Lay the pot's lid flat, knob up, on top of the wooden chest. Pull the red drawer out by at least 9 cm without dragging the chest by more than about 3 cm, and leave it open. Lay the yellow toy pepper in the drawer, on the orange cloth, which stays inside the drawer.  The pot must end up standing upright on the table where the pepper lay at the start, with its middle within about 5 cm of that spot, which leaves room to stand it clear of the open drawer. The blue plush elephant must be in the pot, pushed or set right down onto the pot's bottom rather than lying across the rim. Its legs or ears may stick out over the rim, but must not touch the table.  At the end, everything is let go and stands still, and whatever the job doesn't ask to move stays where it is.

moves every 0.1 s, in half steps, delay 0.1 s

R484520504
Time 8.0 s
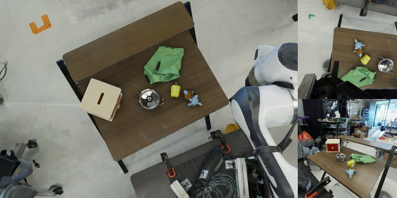C577 R583736307503600501419503442089e594660188

R467540509
R449560516
R437574521
R431580523501500503500
R448558518
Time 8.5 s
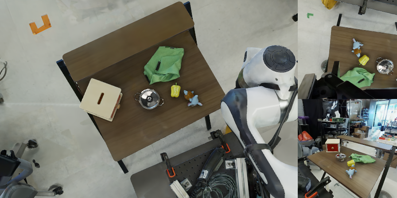C577 R576746309504600501420503441089e593660191

R448556518
R447556520
R437564521
R447552515
R446558517
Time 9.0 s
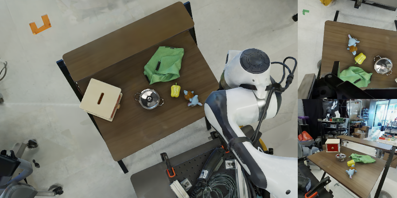C577 R567757312503600500420503440089e590660198

R442560520501502503500
R437568521
R448554518
R446558517
R442560520
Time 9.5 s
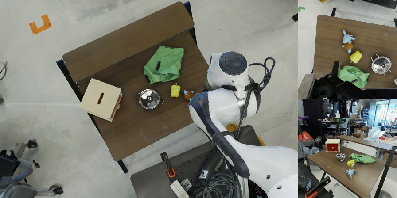C577 R559768314503600500420503439089e586661205

R436568523502502504500
R448554518
R445558519
R444560521
R436566523501502503500
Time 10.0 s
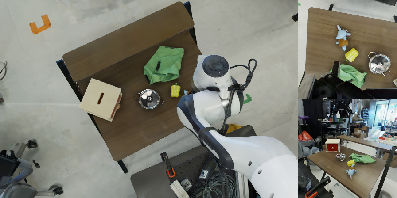C577 R550779316503600501421503439089e581663213

R446552522
R444556525
R439558529
R434566531501502503500
R443554527
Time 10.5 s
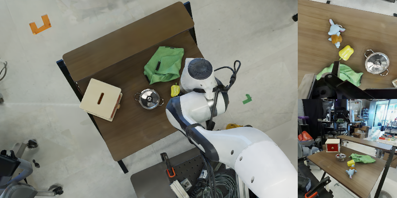C577 R541791318503600501422502438089e576666221

R442558529
R439560529
R433566533
R443554527
R440558528500502504500
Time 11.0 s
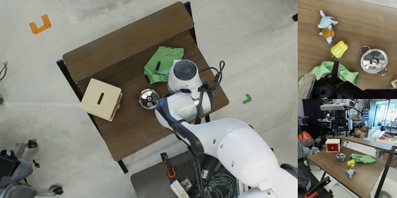C577 R532802321503600500422502438089e570671230

R439562529
R433568533
R444554528
R440558528
R436562530
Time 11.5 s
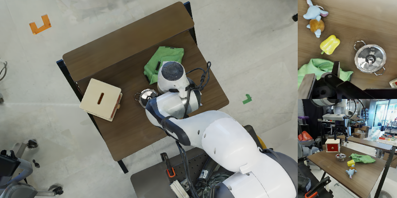C577 R523813323502600500422501437089e564678238

R431568531501502503500
R440556528
R444554528
R450548526
R453542526
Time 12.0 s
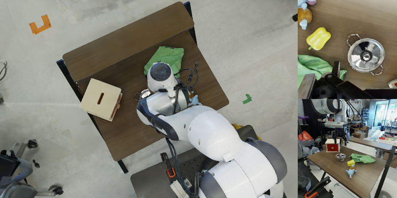C577 R515824326502600499423501436089e558685244

R456536523
R460530521
R467524518
R469520517
R472516516
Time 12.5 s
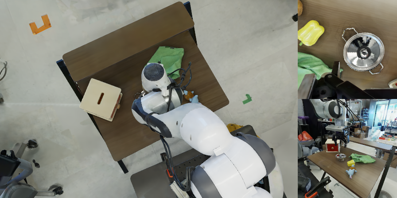C577 R510829328502600499423501436089e555691247

R473516514
R473516514
R472516512
R477512512
R480508511
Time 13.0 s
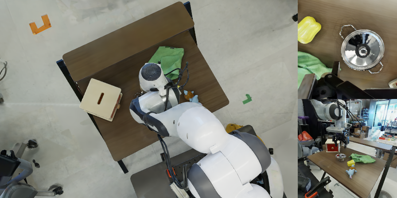C577 R508832328502600499423501436089e554693249

R482504511
R485502510
R486500508
R486500508
R487500506
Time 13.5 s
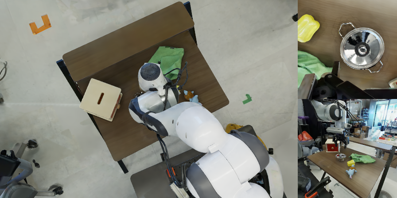C577 R507832329501600499422501437089e553694249

R491502504
R496502502
hold
hold
hold
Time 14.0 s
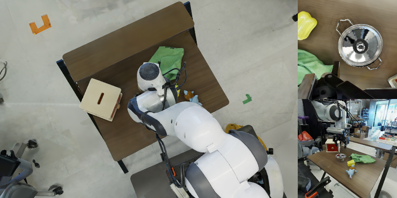C577 R506833330501600500422500438089e552695250

hold
R505522499500498500460
R508546498500498500460
R508570498500498500460
R507584500500498500464
R506578501500498500475
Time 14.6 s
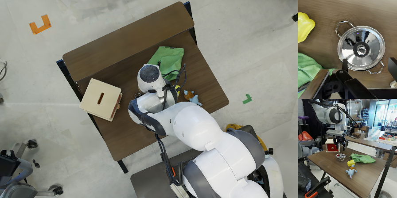C577 R506840329501600500422501438055e551698251

R503568506500498500485
R502548508500498500495
R501534510
R501516510
R502506508
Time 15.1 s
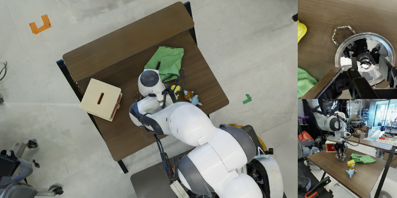C577 R506850329501600500422501437040e549705254

R503500506
R504500505
R505500503
R505500503
R503500502499498502460
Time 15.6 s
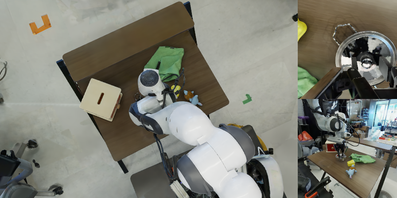C577 R507850329501600500422501438040e549705255

R502500501499498502460
R500500500499498502463
R499500497499500502473
R499502495499500502482
R499502495499500502483
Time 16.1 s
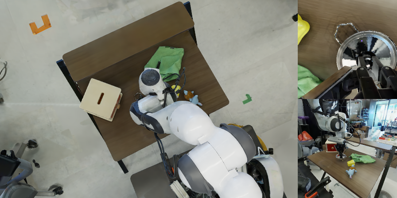C577 R507850330501600500422501437018e549705255

R499502495500500500483
R499502495
R499502495
R499502495
R499502495
R499478495
R499452495
R487418495
R480384495
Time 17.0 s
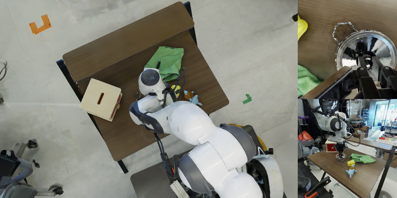C577 R505848330500600501423500437018e550704254

R466368492
R455364486
R457384482498504496490
R463408483498504496490
R484442488497504494490
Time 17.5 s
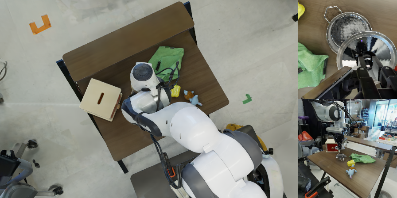C577 R496829330498600501424499436018e550696249

R500464493497504494490
R508478498497504494490
R510482499499506495490
R509482501499506495490
R509480501499504495490
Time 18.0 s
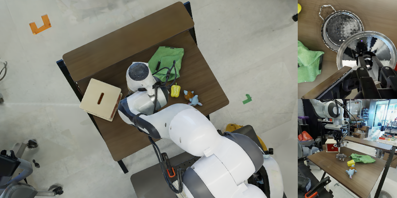C577 R495827329498600501423499436018e550694248

R508480502499504495490
R507482504
R503488502
R503494499
hold
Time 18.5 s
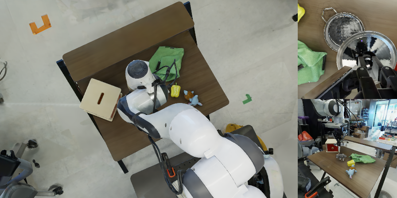C577 R495824329500600500422500437018e550693247

R503504499
R503504499
R503504499
R503504499
R503504499
R503504499
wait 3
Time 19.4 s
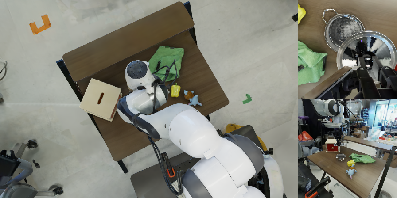C577 R496825329501600500422501437018e549693246

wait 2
R473500503502494501490
R446498501502490501490
R417496500502486501490
R396498500499482502490
R395500501497482501490
R396504504497482501490
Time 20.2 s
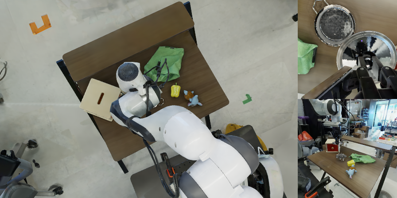C577 R484823327500600501427501431018e546696246

R397506510498482499490
R401506512498482499490
R396506511497480501490
R394508510499480502490
R399508511499480502490
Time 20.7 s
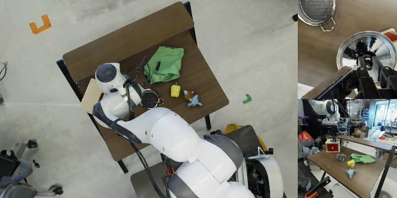C577 R467822326501600501434501425018e540704247

R409512510497482501490
R422516510497486501490
R433516512497488501490
R446516513499490502490
R459520511499492502490
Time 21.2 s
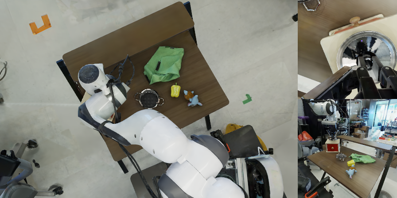C577 R455824326501600501439501421018e534713247

R469522510499494502490
R475522507
R478522506
R481522505
R484522504
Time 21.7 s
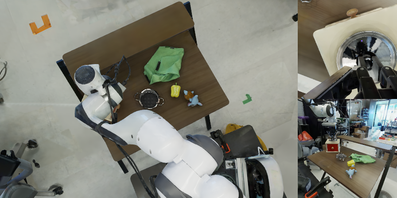C577 R452827327501600501440502420018e532718248

R486518504
R488512505
R489506503
R489506503
R490506501
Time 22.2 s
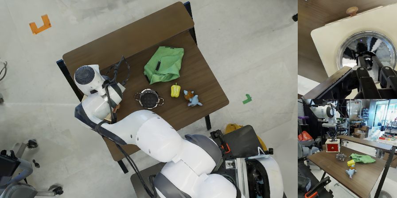C577 R452829327501600501440502420018e532720248

R490506501
R490506501
R493506500497498501523
R496504500497498501523
R498504499497500501523
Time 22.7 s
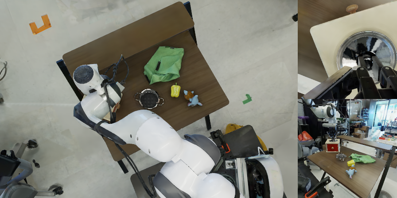C577 R450829327501600501441501419026e532721249

R498502499499500502514
hold
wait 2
R515478497
R528460495
R558462492
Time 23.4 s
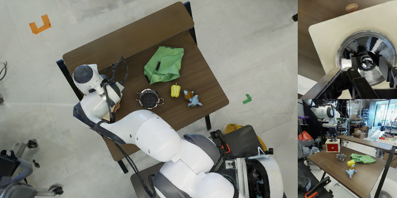C577 R451829328501600501442501419040e532721249

R583468484
R598476478499504502500
R609488471
R615494465
R613496461499504502500
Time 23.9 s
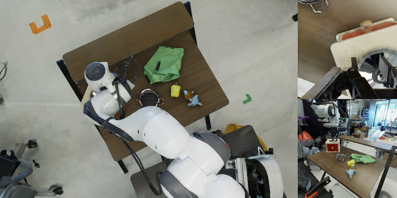C577 R464828328501600500441501420040e538711249

R613498461
R613498461501506503500
R611496465501506503500
R606498465501506503500
R597498468
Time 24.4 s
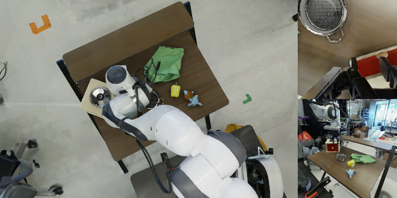C577 R482832325501600499439500421040e544702249

R584498470
R571496474
R558494476503504502500
R544494479
R536494482
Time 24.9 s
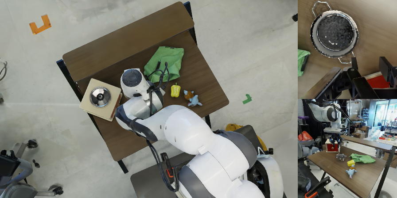C577 R493835323502600499438500422040e548698249

R532496484
R531496486
R530496488
R529496489
R527494490
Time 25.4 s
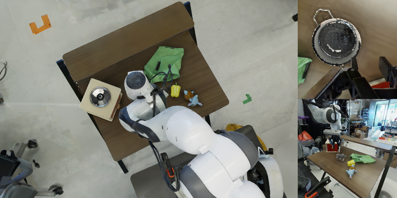C577 R496838322502600499438500422040e549698249

R523490492
R518488492
R516486493
R516486493
R516486493
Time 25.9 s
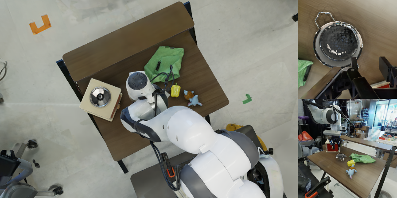C577 R496838322501600499437500422040e549697249

R515486490
R513490489
R508494491
R504498493
hold
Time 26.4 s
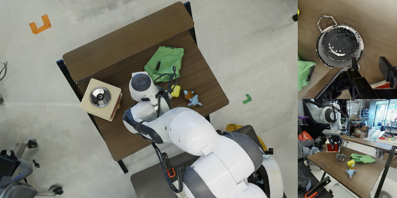C577 R499836321500600500437500422040e550695248

R497504501
R496504502
R496504502
R496504502
R495504504
R495504504
R496504502
R495504504
R500528504500502500484
R504554505500502500484
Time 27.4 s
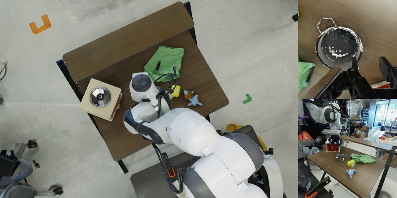C577 R499836320500600500437500422038e550696249

R504578505500502500486
R503592506
R499588509
R496578511
R495558513
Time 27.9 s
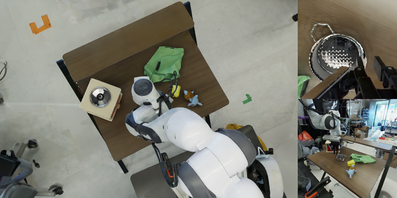C577 R500850320501600500436500423024e548702252

R495542513
R495524513
R494512510
R495504509
R496502507
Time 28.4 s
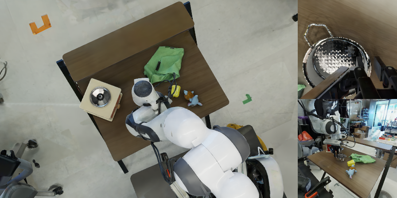C577 R500855320500600500436500423024e546707254

R497502505
R498502503
R500504504500500500476
R501504503500500500476
R501504503500500500479
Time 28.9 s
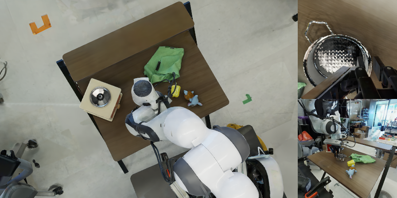C577 R499855321500600500436500423011e546707254

R502502501500500500489
R503502499500500500491
R503504499500500500491
R503504499500500500491
R503504499
R503504499
R503504499
R503504499
R503478499
R501452498
R502432497
R502414497
R504420493
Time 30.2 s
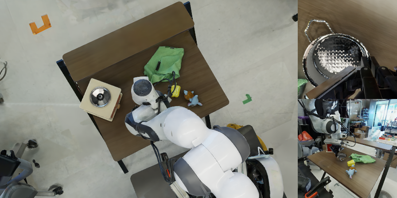C577 R498852323499600502436501423009e547706254

R508436486
R511452481
R512464479
R511468481
R510468483
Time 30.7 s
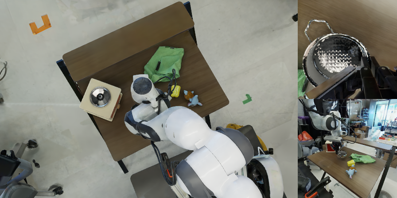C577 R499848323499600502436501423009e548702252

R507468488
R503474490
R501484494
R500496496
R499506497
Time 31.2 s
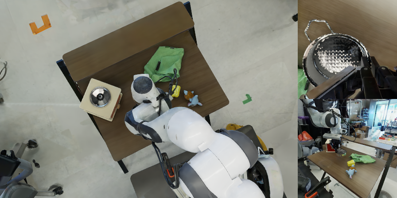C577 R500843321500600501436501423009e549699250

R496510500
R495508501
R493506505
R494506506
R496506507
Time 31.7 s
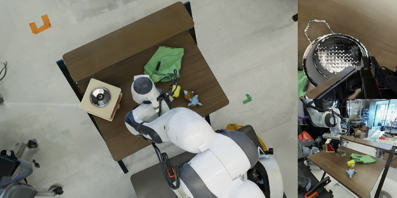C577 R500843320501600500436500423009e549698250

R496506507
R496506507
R496506507
R496504507
R496504507
R497502505
R498500503
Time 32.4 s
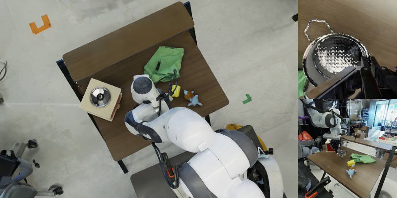C577 R500844321500600500436500423009e549699251

hold
hold
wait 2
R524502479
R546506460
R548506456
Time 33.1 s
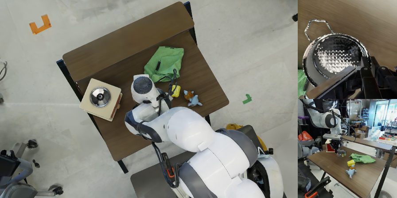C577 R500845321500600501436500423009e549699251

R563502444
R570494435
R577490427
R564486438
R559488442
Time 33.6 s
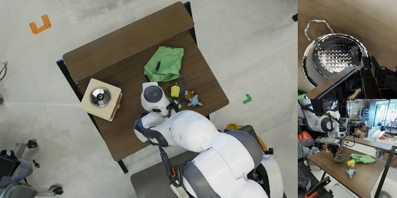C577 R511850312500600500436500423009e551697250

R553492448
R551496451
R545496459
R534500469
R526500478
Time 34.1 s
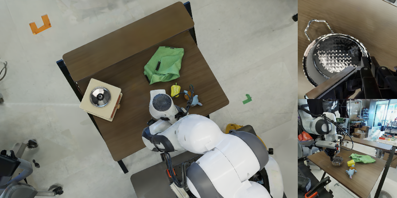C577 R517852306499600500436500423009e553694250

R521502484
R517506487
R515506490
R514510492
R513514494
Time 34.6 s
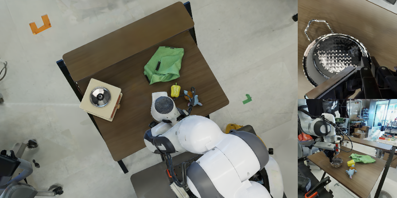C577 R518853304499600500436500423009e553695250

R513514494
R512512495
R511506497
R511504497
R511504497
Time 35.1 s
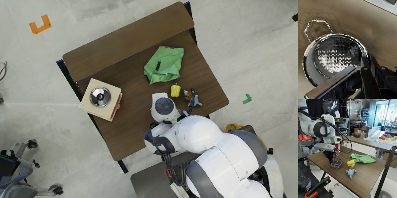C577 R518855304499600500436500423009e553696251

R511504497
R511504497
R511502497499500497515
R509502496499500497515
R507502495499500497515
R502500497500500500506
R498496499
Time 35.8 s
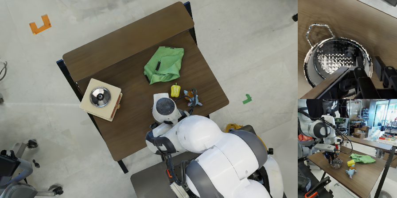C577 R520856304500600500436500423024e553696251

R495494501
R495494501
R496494500
R496496500
R496496500
R496496500
R497496498
R498496499
R498496499
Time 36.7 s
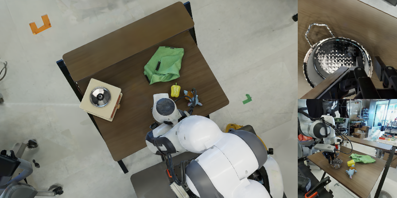C577 R520856304500600500437500423024e553696251

hold
hold
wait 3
R504470498
R505442499
R529434514
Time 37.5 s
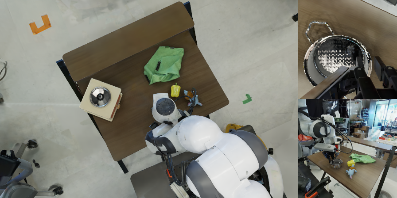C577 R519853304499600501437501423024e555694250

R555436525500502500500
R577448535499504502500
R591466542501504503500
R595478544501504505500
R590486543503504506500
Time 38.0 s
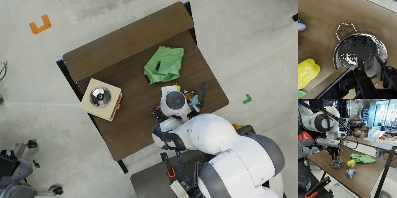C577 R531844312498600504434502425024e562688249

R583488544504504509500
R577490547507506511500
R576490549507506511500
R571490546507504511540
R562492541506504510540
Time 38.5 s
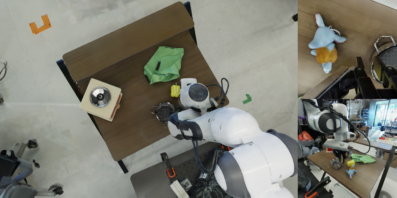C577 R547842321494600507431501428026e573687251

R551492536506502510538
R539494532507502508528
R530494529505502507518
R516496521504502505508
R512498519
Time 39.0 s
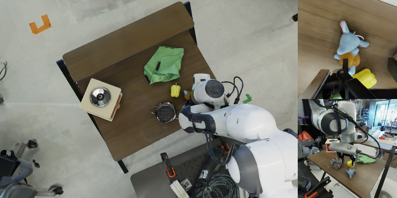C577 R556841325491599510429501430064e580687253

R510498519
R513498521504500505500
R516498523504500505500
R519498523503500506500
R519498523504500505500
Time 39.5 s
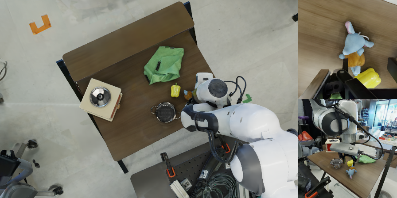C577 R558840327490599511429501430064e582687253

R513500521
R506500517
R501502514
R499502513
R499502513
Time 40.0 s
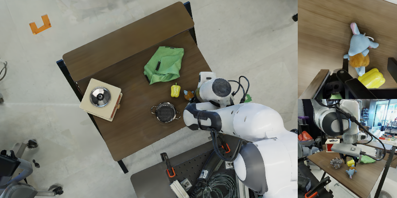C577 R559840328490599512429501430064e584687253

R501502514
R502504513
R501504510
R500506507
R498508503
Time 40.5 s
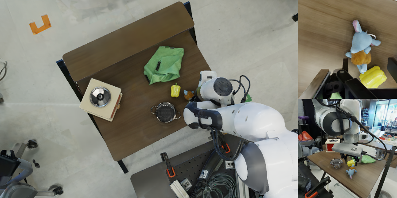C577 R560839329489599513429501430064e584687253

R497508501
R497506501
R499504502
hold
hold
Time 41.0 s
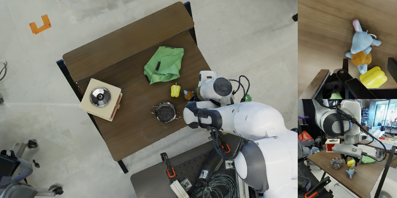C577 R559840329488599512429501430064e584689254

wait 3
R501522503
R500546507
R497568510
R495584513
R495580513
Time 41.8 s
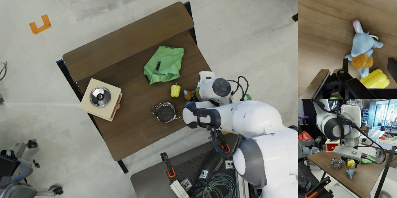C577 R559847330488598512428500430064e584693257

R495572516
R495554516
R496540514
R497522512
R499512509
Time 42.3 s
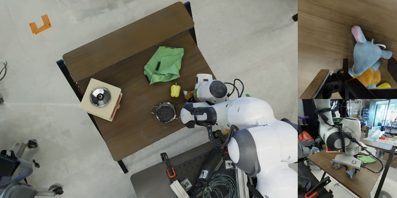C577 R558857331487598512428499431064e584701263

R501504505
R502502504
R503500502500498496460
R503500502500498496460
R502500501499498497460
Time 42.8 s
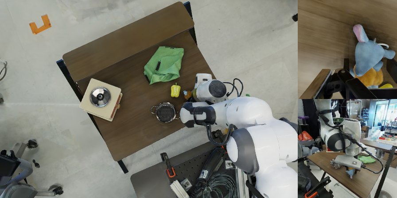C577 R558857332488598512428500430051e583702263

R500500500499498497460
R500500500498500499460
R501500498498500499464
R501500498498500499466
R501500498498500499467
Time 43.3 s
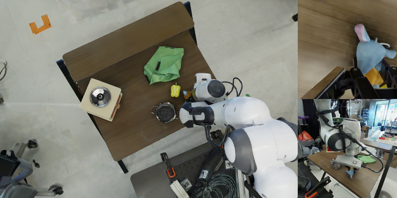C577 R558857332488599513429501429034e582702263

R501500498497500501467
hold
hold
hold
hold
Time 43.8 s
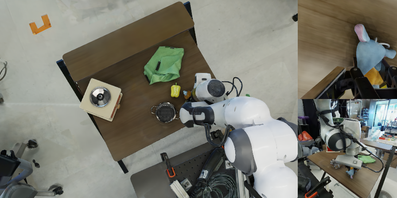C577 R558857332489599512429500429033e582701263

R502468497
R506438494
R504414493
R504400489
R503418483
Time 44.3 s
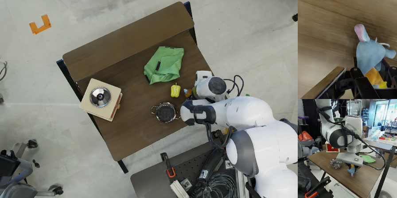C577 R558851334489599512429500429033e583698261

R501444478
R501470475
R501486475
R499492478
R499490486
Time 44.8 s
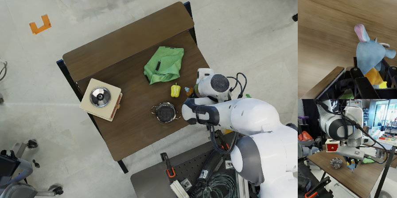C577 R559845332489599511429500429033e584692257

R500488496
R500488500
R501492503
hold
hold
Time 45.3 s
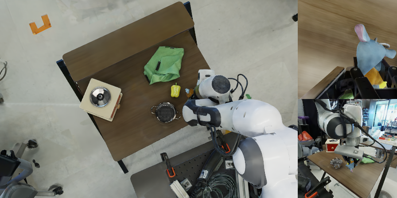C577 R559843331488599511429500429033e584691256

R499504502
R499504502
R498504503
R498504503
R498504503
R498504503
R498504503
R498504503
R473504487495500493490
R449502468489500487490
R451502469489502487490
R440498460484502484490
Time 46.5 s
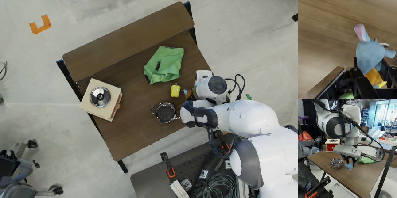C577 R554844328491599509430500429033e579691256

R441492459482502480490
R440486456477502475490
R455482469483502478490
R454484468483502478490
R454488464482502476490
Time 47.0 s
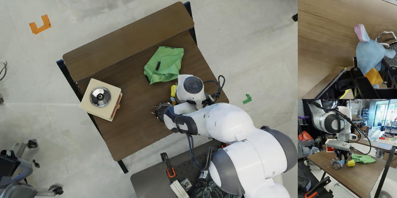C577 R540845320499600498430498429033e567691253

R453490461481502473490
R448502463485502478490
R449514468490500481490
R470518480495500485490
R492532493496502486490
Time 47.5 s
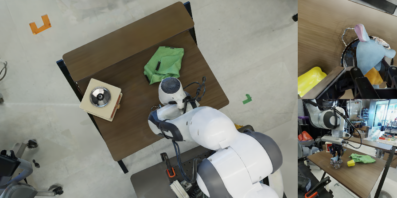C577 R527845311507599490430498429033e559691250

R509538505497502489490
R516540512499502490490
R514538515499502490490
R512534516501500491490
R507528516502500492490
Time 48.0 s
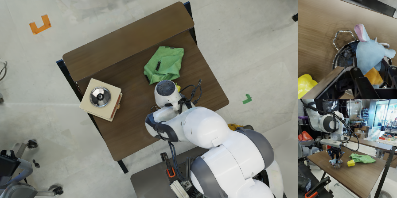C577 R528851309509599488429497429033e556695252

R506522517502500492490
R507522516504500493490
R507526516504500493490
R508528514504500493490
R508528514504500493490
R508528514504500493490
R508528514504500493490
R508528514504500493490
R508528514504500493490
R508528514504500493490
R508528514504500493517
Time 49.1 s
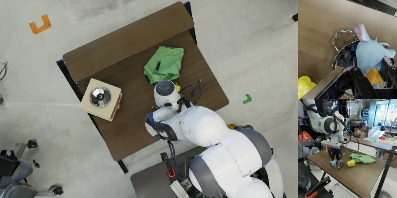C577 R528852310509599487429497429033e556697253

R508528514504500493517
R508528514504500493517
R508526514502500492511
R505514512
R498500511
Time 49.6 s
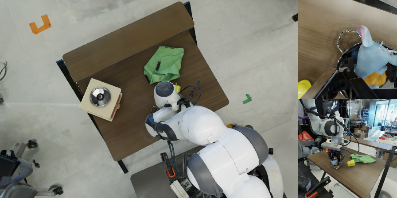C577 R529857311511599488429500429050e555699254

R499492506
R499488502
R502490497
R506490494
R504492493
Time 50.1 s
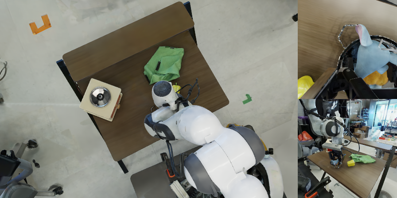C577 R528857312512599490429501429050e553701254

R504492493
R503492495
R502492497
R502494497
R502496497
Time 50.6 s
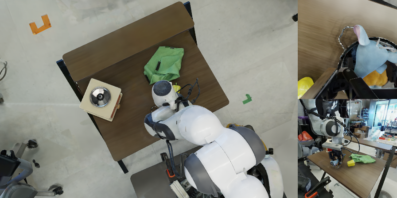C577 R528856312512599489429501429050e553700254

R500498496
R500500496
R500500496
R500500496
hold
hold
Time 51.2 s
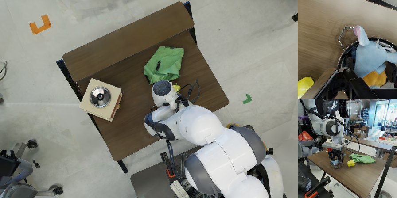C577 R529856311513599488429501429050e554700254

hold
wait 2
R495474504
R493446508
R472418509
R453398510
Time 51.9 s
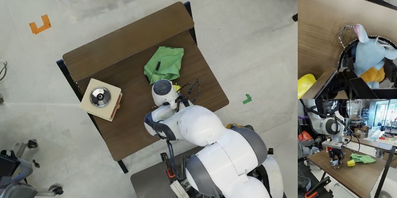C577 R527851313512599489429501429050e554697252

R430412508504494509500
R414434505510486515500
R426464501509486517500
R424484500510482519500
R420492507515478522500
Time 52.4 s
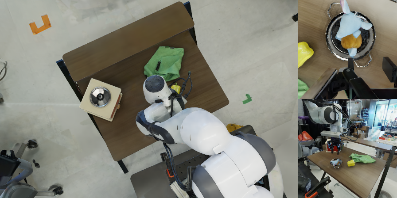C577 R514837314506600494434499425050e556690247

R430496508513480521500
R423494509514480524500
R417490512514478527500
R428490512514482524500
R423490513513480526510
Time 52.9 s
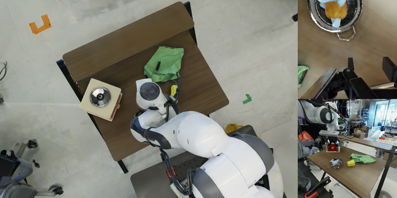C577 R499835315493600503446499416050e555690247

R422490515513480526510
R427494513511482525508
R434498515512484523500
R443504515511486520500
R449508516510488519500
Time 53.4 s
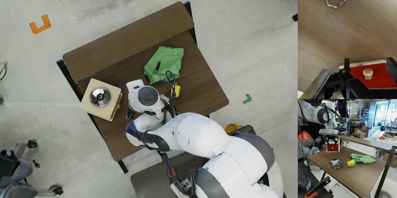C577 R486831315480598509456499410060e556690248

R454510515507490516500
R460512516505492515500
R469512517505494512500
R473512519503496511500
R473512519504496509500
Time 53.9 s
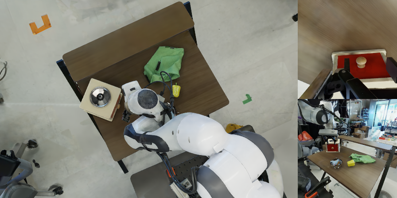C577 R481830315474596511461500408060e557691249

R469510521505496512500
R467510520505496512500
R469512521505496512500
R476514521504498509500
R481516521502500508500
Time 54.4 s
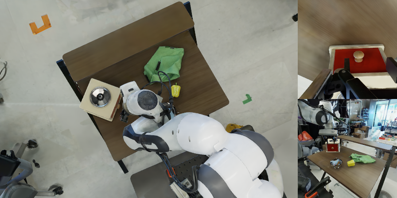C577 R478829315471595512464501407060e557692250

R485516521501500505500
R485514521501500505500
R485514521501500505500
R486514520
R488514516
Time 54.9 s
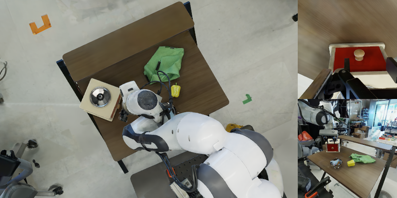C577 R477830316470595512464501407060e557693251

R491512511
R494506506
R496500502
R498496499
R501494498
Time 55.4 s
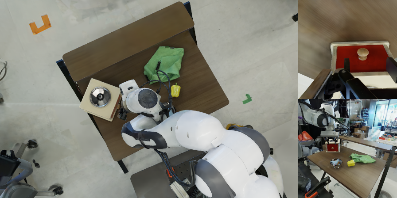C577 R475832318468594512464500407060e557695252

R502496497
R504496498
R504496498
R504496498
R504496498
R504496498
R504496498
R496518500500500500490
R486540504500500500490
R478564506500500500492
R469582510
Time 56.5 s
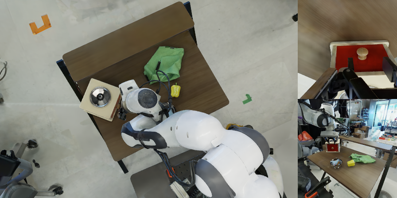C577 R475833317468594512464499407050e556697253

R466586515
R466582519
R472566521
R476552521
R482536519
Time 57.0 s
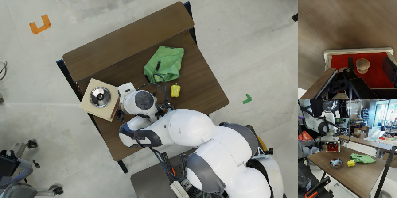C577 R472845318468594511464498407050e552705256

R485524517
R487518514
R491516511
R492516509
R494516506
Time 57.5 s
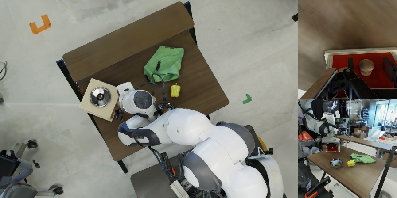C577 R470846319468594512464499407050e551708257

R495512504503500499460
R496506502501500498460
R499502502500502500460
R501498503500502500463
R502496501500502500473
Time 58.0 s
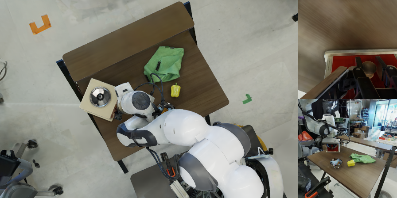C577 R469848320468594513465500406025e549709257

R503496499498502499476
R503496499498502499475
R503496499498502499476
R503496499
R503496499
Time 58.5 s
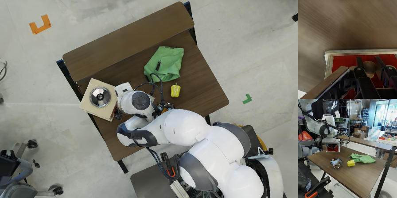C577 R469848320468594513464500407025e549709257

R503496499
R503496499
R521494491
R542492483
R562492476
R578492469
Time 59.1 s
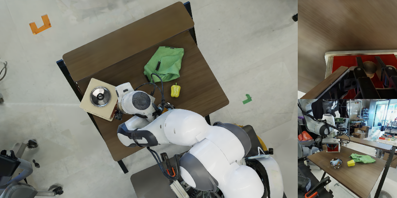C577 R472848319469594512463500407025e551708257

R586492464
R586492460
R565492464
R557492466501494503490
R549492468501494503490
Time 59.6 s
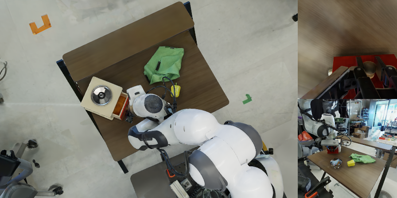C577 R484848316470595512462500408025e556704258

R546492469502494504490
R539492472502494504490
R534492473501494503490
R528490475501494503490
R527490477501494503490
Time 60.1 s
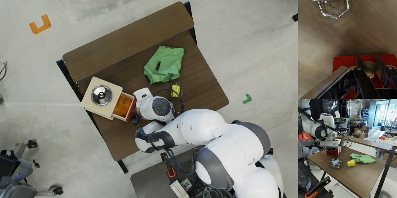C577 R490848313470594512462500408025e560702258

R525490477502494504490
R525490477502494504490
R522490478503494502490
R517490480503494502490
R512490484503494502490
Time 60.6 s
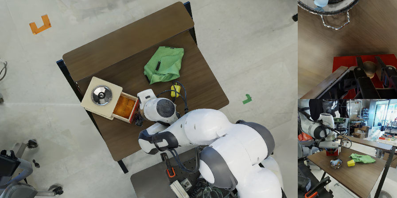C577 R493848312470594512462500408025e562701258

R509490484501494503490
R506490485501494503490
R506490485501494503490
R506490485502494501490
R504490486502494501490
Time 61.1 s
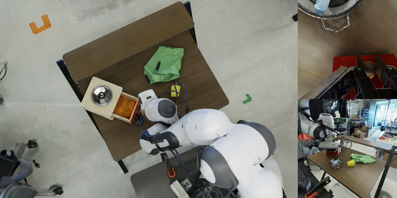C577 R495848312469594512462500407025e562700258

R500490488
R495492493
R495492497
R496494502
R497496505
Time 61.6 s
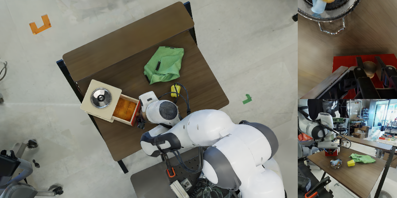C577 R495847309469594512465500407025e563699258

R499498506
R499500506
R499500506
R499500506
R499500506
R499500506
R500500504
R500500504
R500502504
R500502504
R498502503
R498502503
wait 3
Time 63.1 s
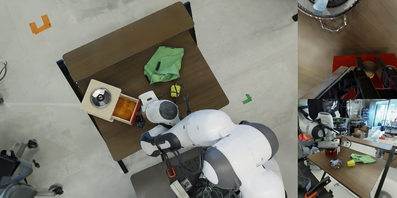C577 R494847310469594512464500407025e563699258

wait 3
R500504500500500500521
R500504500500500500522
R500504500500500500522
R500506496500500500514
R502508492
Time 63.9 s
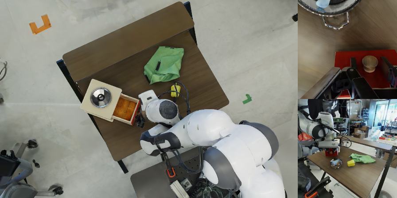C577 R494846311468594513464501407047e563699258

R503508490
R503508490
R502506492
R501504494
R502500497
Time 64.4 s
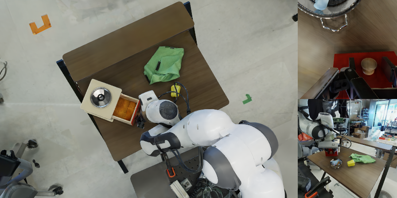C577 R494847310468594513464500407047e563699258

hold
hold
R520474493
R536450486
R561440498498504499500
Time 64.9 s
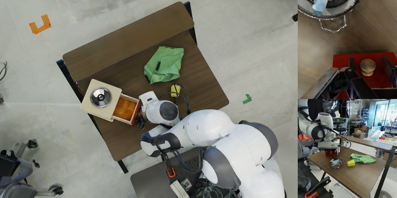C577 R495847310468594513464501407047e565698258

R581432512497508498500
R574442513496508500500
R565458515490518497500
R555474513487528495500
R547482515483538493500
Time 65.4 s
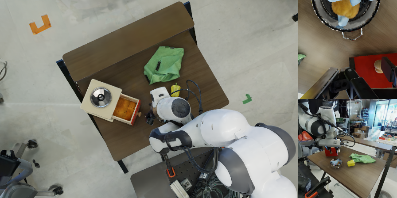C577 R507839315470594516454500411047e570692255

R545486519482544492500
R543488525483546490520
R540488530484546491520
R538488534484548491517
R538490534483548493507
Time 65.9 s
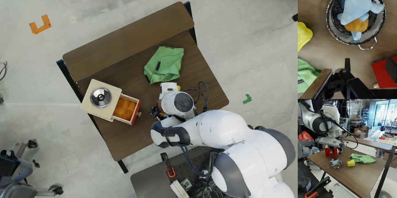C577 R516839320479596516429496429067e567690252

R538490534482548492500
R538492534482548492500
R538492534482548492500
R536494533482548494500
R536496533482550494500
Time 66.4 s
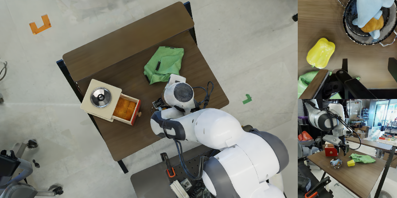C577 R524838327488598514411495456066e563690250

R536498533481550493500
R537502535481550493500
R534506536481550493500
R533510535482546494500
R529514530482542494500
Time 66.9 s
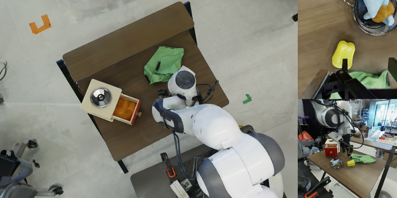C577 R532836334495599509401496487066e560690250

R523516525484534495500
R517516522486528496500
R513514517488524497500
R511512513488522497500
R510512510488520497500
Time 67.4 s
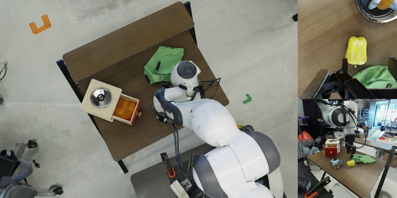C577 R537837338498600505400498506066e558693251

R508510507490514497500
R508510507490512497500
R509510505489514498500
R505510503489510498500
R503510502489506498500
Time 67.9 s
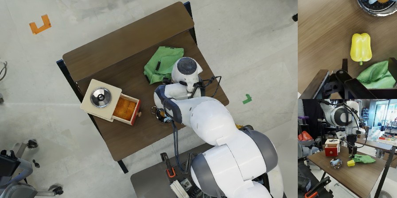C577 R539837340500600504401499515066e558694252

R501510498491504499500
R499510497491502499500
R499510495491502499500
R499508495491502499500
R499508497494500499500
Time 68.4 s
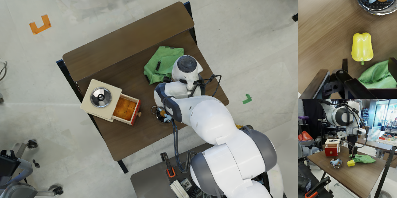C577 R539838340500600501401500516066e557695253

R500506500
hold
hold
hold
hold
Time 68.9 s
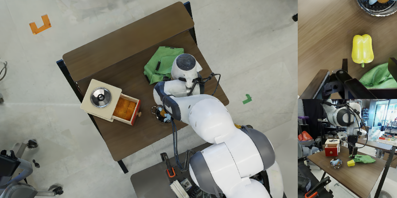C577 R539839340501600500401501516066e557697254

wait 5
R501522498499496502500
R501548498499494502500
R500572500499494502500
R500588504501494503500
R496588511503496502500
R495582516504496505500
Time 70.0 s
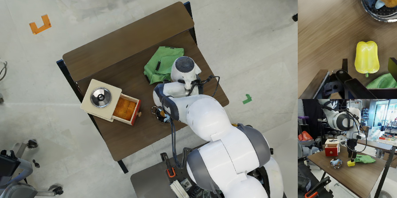C577 R540848338503600497401503514066e555702256

R494562518506498506500
R493546519506498506500
R494526518506498506500
R493514517503498506500
R492508514503498506500
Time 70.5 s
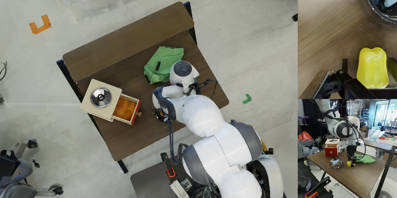C577 R540856338503600498401503514066e554708259

R493506512503498506500
R494506510503498506460
R495508509503498506460
R498506508504498505460
R499506506502500504460
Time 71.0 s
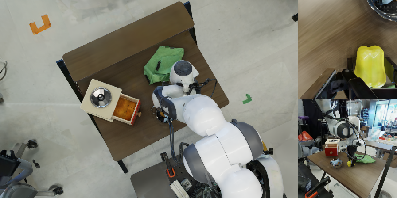C577 R539856340501600499401501513043e555708260

R498504503502500501460
R498504499500500500462
R498504499500500500461
R498504499500500500461
R499504497
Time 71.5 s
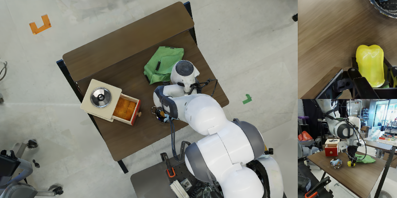C577 R539856340500600500401500513039e556708260

R499504497
R499504497
R499504497
R499484497
R499464497
R499438497
R499412497
R500402496
R505402487
R510422478
R515442474494500494490
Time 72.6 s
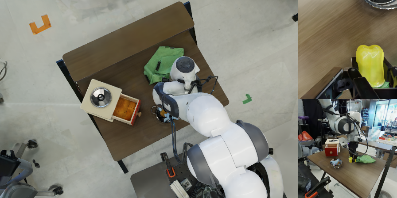C577 R537847344498600502401497514039e557704258

R516460472494500494490
R518468473494498494490
R516470477494498494490
R515468479496498495490
R512468484
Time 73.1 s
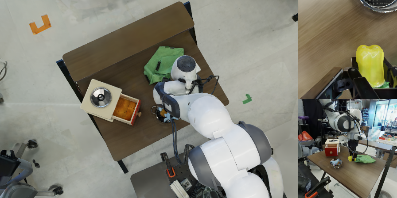C577 R538845342499600501401499514039e557701257

R508474486
R505484491
R503496495
R503504499
R501508503
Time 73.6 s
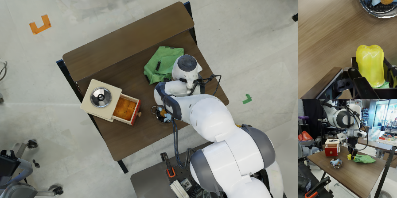C577 R539841339500600499401500512039e558698254

R500508504
R498506508
R498506508
R498506508
R498506508
R498506508
R498506508
R498506508
R498504508
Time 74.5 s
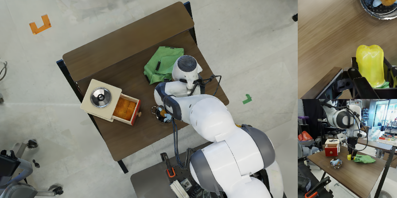C577 R539842339500600499401500513039e558698255

R499502506
R498500503
R499500502
hold
hold
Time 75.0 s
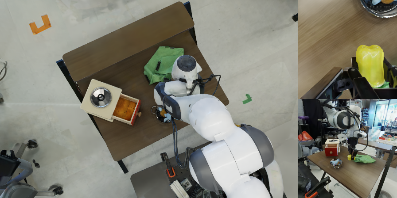C577 R539842340500600500401500513039e557698255

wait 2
R488494493500492500490
R475490488500482500490
R452480479500468500490
R435472472500456500490
R425462466499448502490
R423456462499444502490
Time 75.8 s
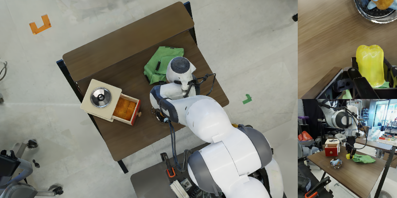C577 R531841338501600501400501495039e556698254

R426454457497442501490
R432452454497442501490
R434454450496442500490
R437454445494442499490
R440452444494442499490
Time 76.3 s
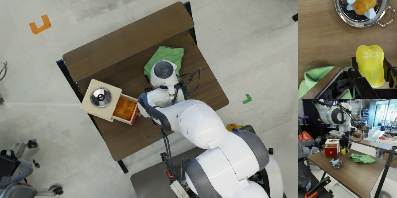C577 R515836334500600503408501461039e553695250

R440452444494442499490
R439452446494442499490
R441452447495442497490
R441454447495442497490
R440454449495442497490
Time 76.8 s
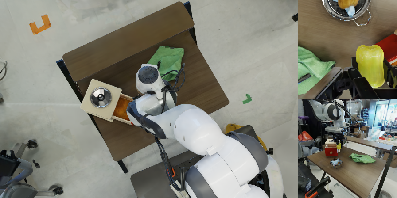C577 R501830327499600503427501432039e552693247

R436456451495442497490
R437458454495442497490
R437466457495442497490
R438472459495444497490
R443496462496460495490
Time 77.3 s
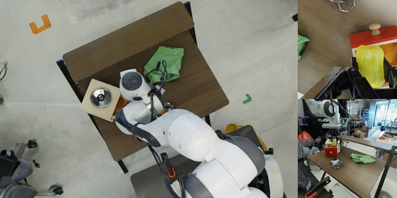C577 R487825320499600502454501411039e550692245

R447518467496474495490
R465546477496486495490
R480560486495490497490
R493562496497494498490
R497554505
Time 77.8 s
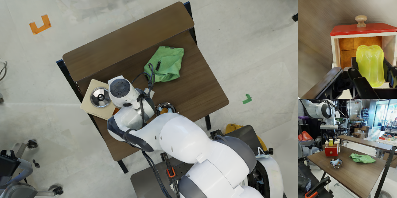C577 R481831315500600500463500407039e546695245

R496542507
R497532510
R497524510
R498518508
R498514508
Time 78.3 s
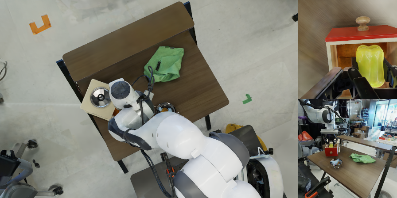C577 R480839315500600500463500407039e544700248

R499514506
R499514506
R499514506
R499510506
R499506506
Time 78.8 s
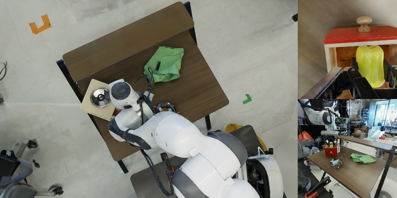C577 R480841315500600500463500407039e544702249

R499502506
R499498506
R499498506
hold
R499500502500498500523
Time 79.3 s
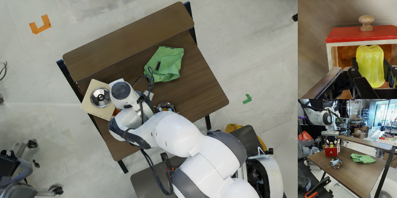C577 R480841316500600500464500407039e543702249

R500500500498498499524
R499500497498500499523
R499500497498500499517
R500500496498500499507
hold
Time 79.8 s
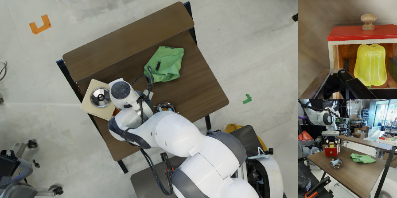C577 R480841316500600501465501406062e543702249

hold
hold
hold
hold
hold
hold
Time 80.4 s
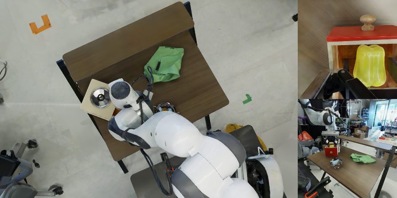C577 R480842316500600500465500406062e543702249

hold
R500466500
R500436500
R528418491500504500500
R559410479500508500500
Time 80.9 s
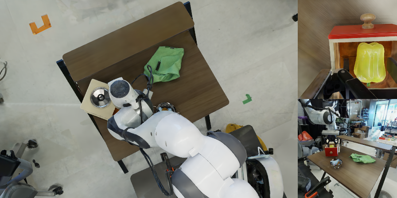C577 R480837317500600500464500407062e544700248

R589438466500520500500
R609468455500530500500
R605490455500534500500
R601506454501538503500
R598510455502540504500
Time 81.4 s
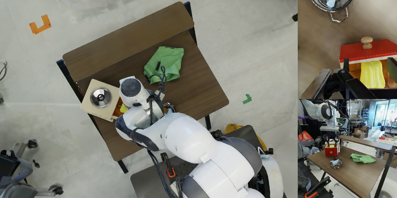C577 R494832313502600499451500413062e549691244

R589510459504538505500
R582506462505536503478
R573500466504532505478
R562496469504528505480
R551494472504524505491
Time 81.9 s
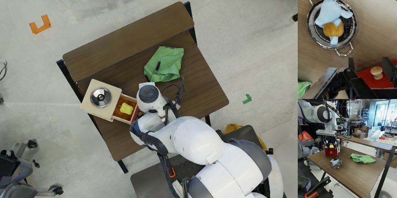C577 R508836309502600498435500424040e552687243

R544494477504522505500
R530492480504516505500
R524490482505514503500
R523490484505512503500
R523492484503512502500
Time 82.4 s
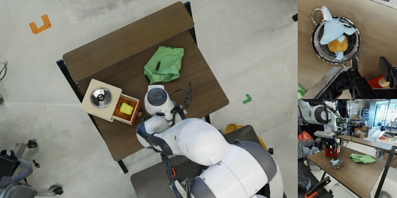C577 R514837307502600498429500430040e554686242

R525492485502512504500
R525492485504512505500
R522492485504512505500
R518492485505510503500
R513490486505508503500
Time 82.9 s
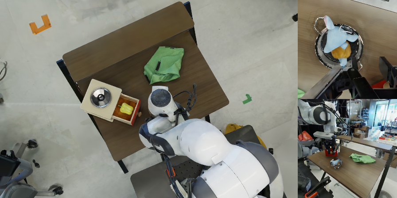C577 R517838306502600498426500433040e555685242

R509488489505506503500
R506488490505504503500
R506488490505504503500
R506488490505504503500
R506490490
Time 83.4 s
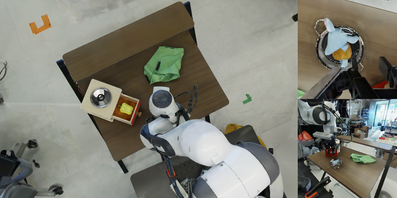C577 R517837305501600499424500435040e555684241

R504492493
R502494497
hold
hold
R499504502
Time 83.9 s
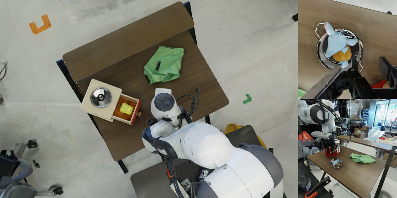C577 R518836304501600501424501435040e556683240

R499504502
R499504502
R499504502
R499504502
R499504502
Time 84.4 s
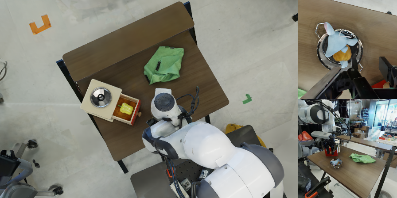C577 R518836304500600501424501435040e556683240

R499504502
R499504502
R501524503498490499484
R502546504497480501484
R501570505499482502487
R501588510499486502500
R498592511500492500500
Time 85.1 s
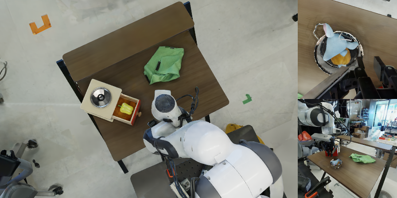C577 R519842303500600500428500431024e556686243

R495588513500494500500
R492570514
R492552514
R494530515
R494514515
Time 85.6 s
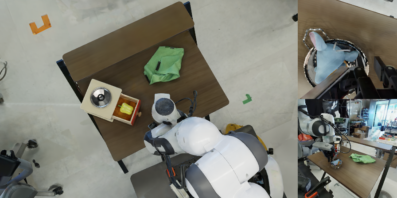C577 R519854303500600500428500430024e552694249

R496506514
R497502512
R499504509
R502504504
R502504501498498499476
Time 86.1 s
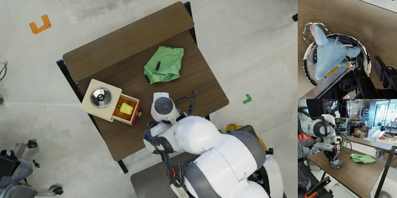C577 R518855305500600500430500429024e552696250

R503504499498500499476
R501502498498500499478
R501500498498500499489
R502500497498500499492
R502500497498500499492
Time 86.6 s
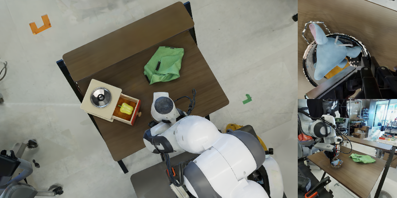C577 R518855305500600500430500428008e552696250

R502500497498500499492
R502500497
R502500497
R502500497
R502500497
R502474497
R502448497
R502430497
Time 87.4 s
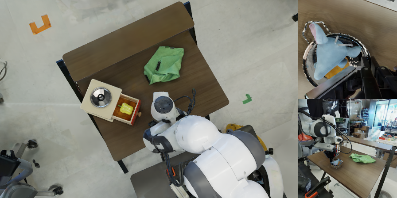C577 R518854305500600499430500429008e552695250

R501416498
R502426497
R504444493
R506464490
R506476490
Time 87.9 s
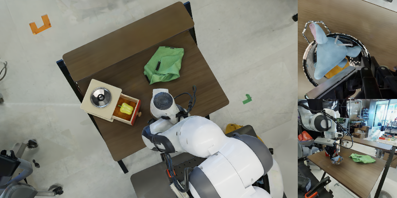C577 R518846306500600499430499429008e554690247

R505482491
R503482495
R501484498
R499488502
R499494502
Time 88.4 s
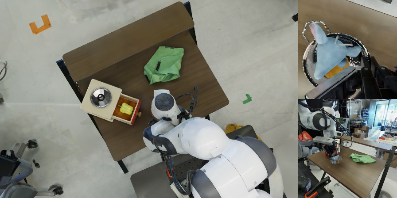C577 R519844304500600499430499429008e555688245

hold
R498504503
R498506503
R498506503
R498506503
R498506503
R498506503
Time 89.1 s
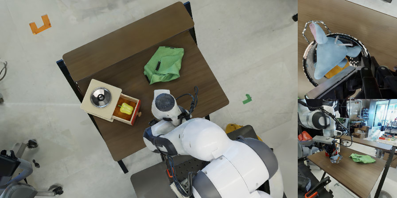C577 R519843304500600499430500429008e556687245

R498506503
R499506502
R499506502
R499504502
R498502503
R498500503
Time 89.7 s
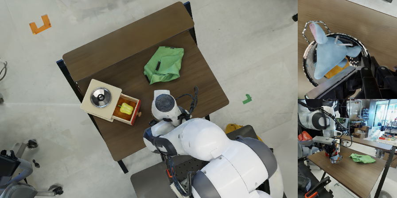C577 R519844304500600500430500429008e555688245

R498500503
R498500503
R508502526
R521504547
R536510569
R545514582
R547516578
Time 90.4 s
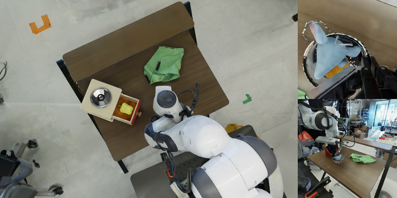C577 R522844313500600502430502428008e556690248

R545520577
R540520570
R531518558
R522524545
R517526535
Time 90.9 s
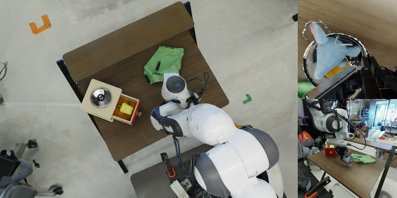C577 R530847326500600502430502429008e559696254

R513528526493500500493
R510524519495500501493
R506522510
R504520505
R502518501
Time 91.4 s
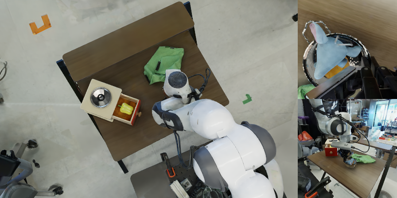C577 R532852330501600502430502428008e560700257

R500514500
R500514500
R500516500
R500514500
R499510502
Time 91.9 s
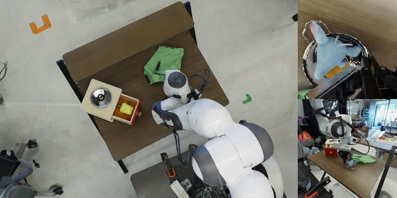C577 R532855329501600501430502428008e559702258

R499504502
hold
hold
hold
hold
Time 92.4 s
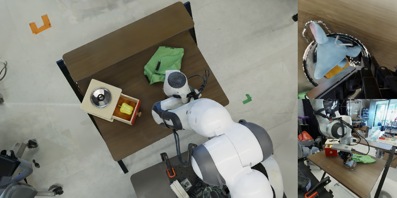C577 R532855330501600501430501428008e559703259

R498500499497502501517
R498500499497500501517
R498500496498500499516
R499502495498500499507
R500502496
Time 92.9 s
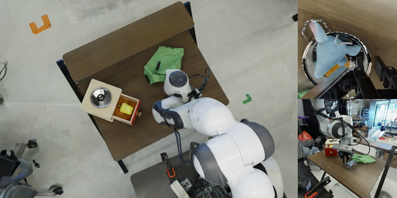C577 R532855330500600501430500429024e561703259

R502502497
hold
hold
hold
hold
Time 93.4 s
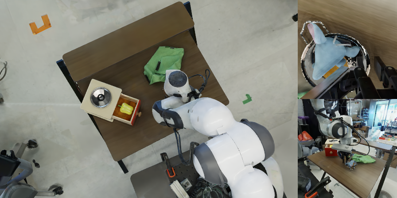C577 R532855330500600500430500429024e561701258

R500468500
R502436501
R501392498
R503352495
R506330490
R509324480
R512350472498500499540
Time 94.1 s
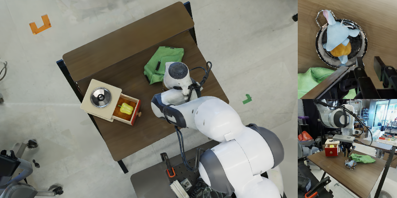C577 R530834334500600500430500429024e563692253

R514378469498500499540
R512428468498500499540
R510464471500500500540
R511488474501500498540
R509498477501500498533
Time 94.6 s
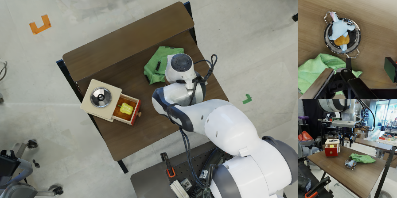C577 R531819332500600500430500429066e567683245

R507498481501500498523
R504494486501500498514
R503492490
R503490495
R504492498
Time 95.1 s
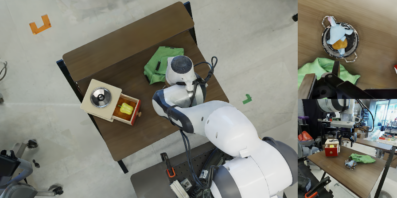C577 R531819330500600499430499428089e567682244

R504496500
hold
R501504503
R500504504
R498504503
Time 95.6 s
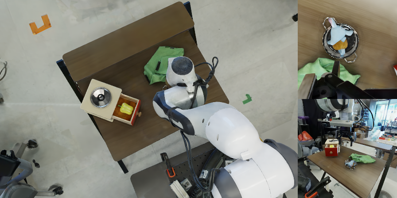C577 R532818329501600500430500429089e567681243

R498504503
R498504503
R498504503
R498504503
R498504503
R498504503
R498504503
R498504503
R498502503
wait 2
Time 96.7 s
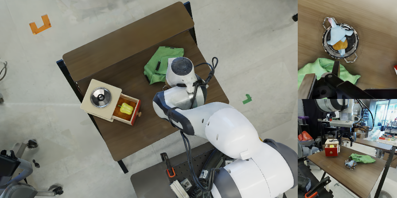C577 R532819330501600500430500429089e567681243

hold
hold
hold
hold
hold
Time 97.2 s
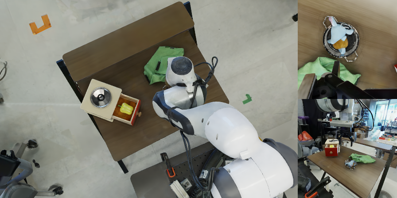C577 R532819330501600500430500429089e567681243

done
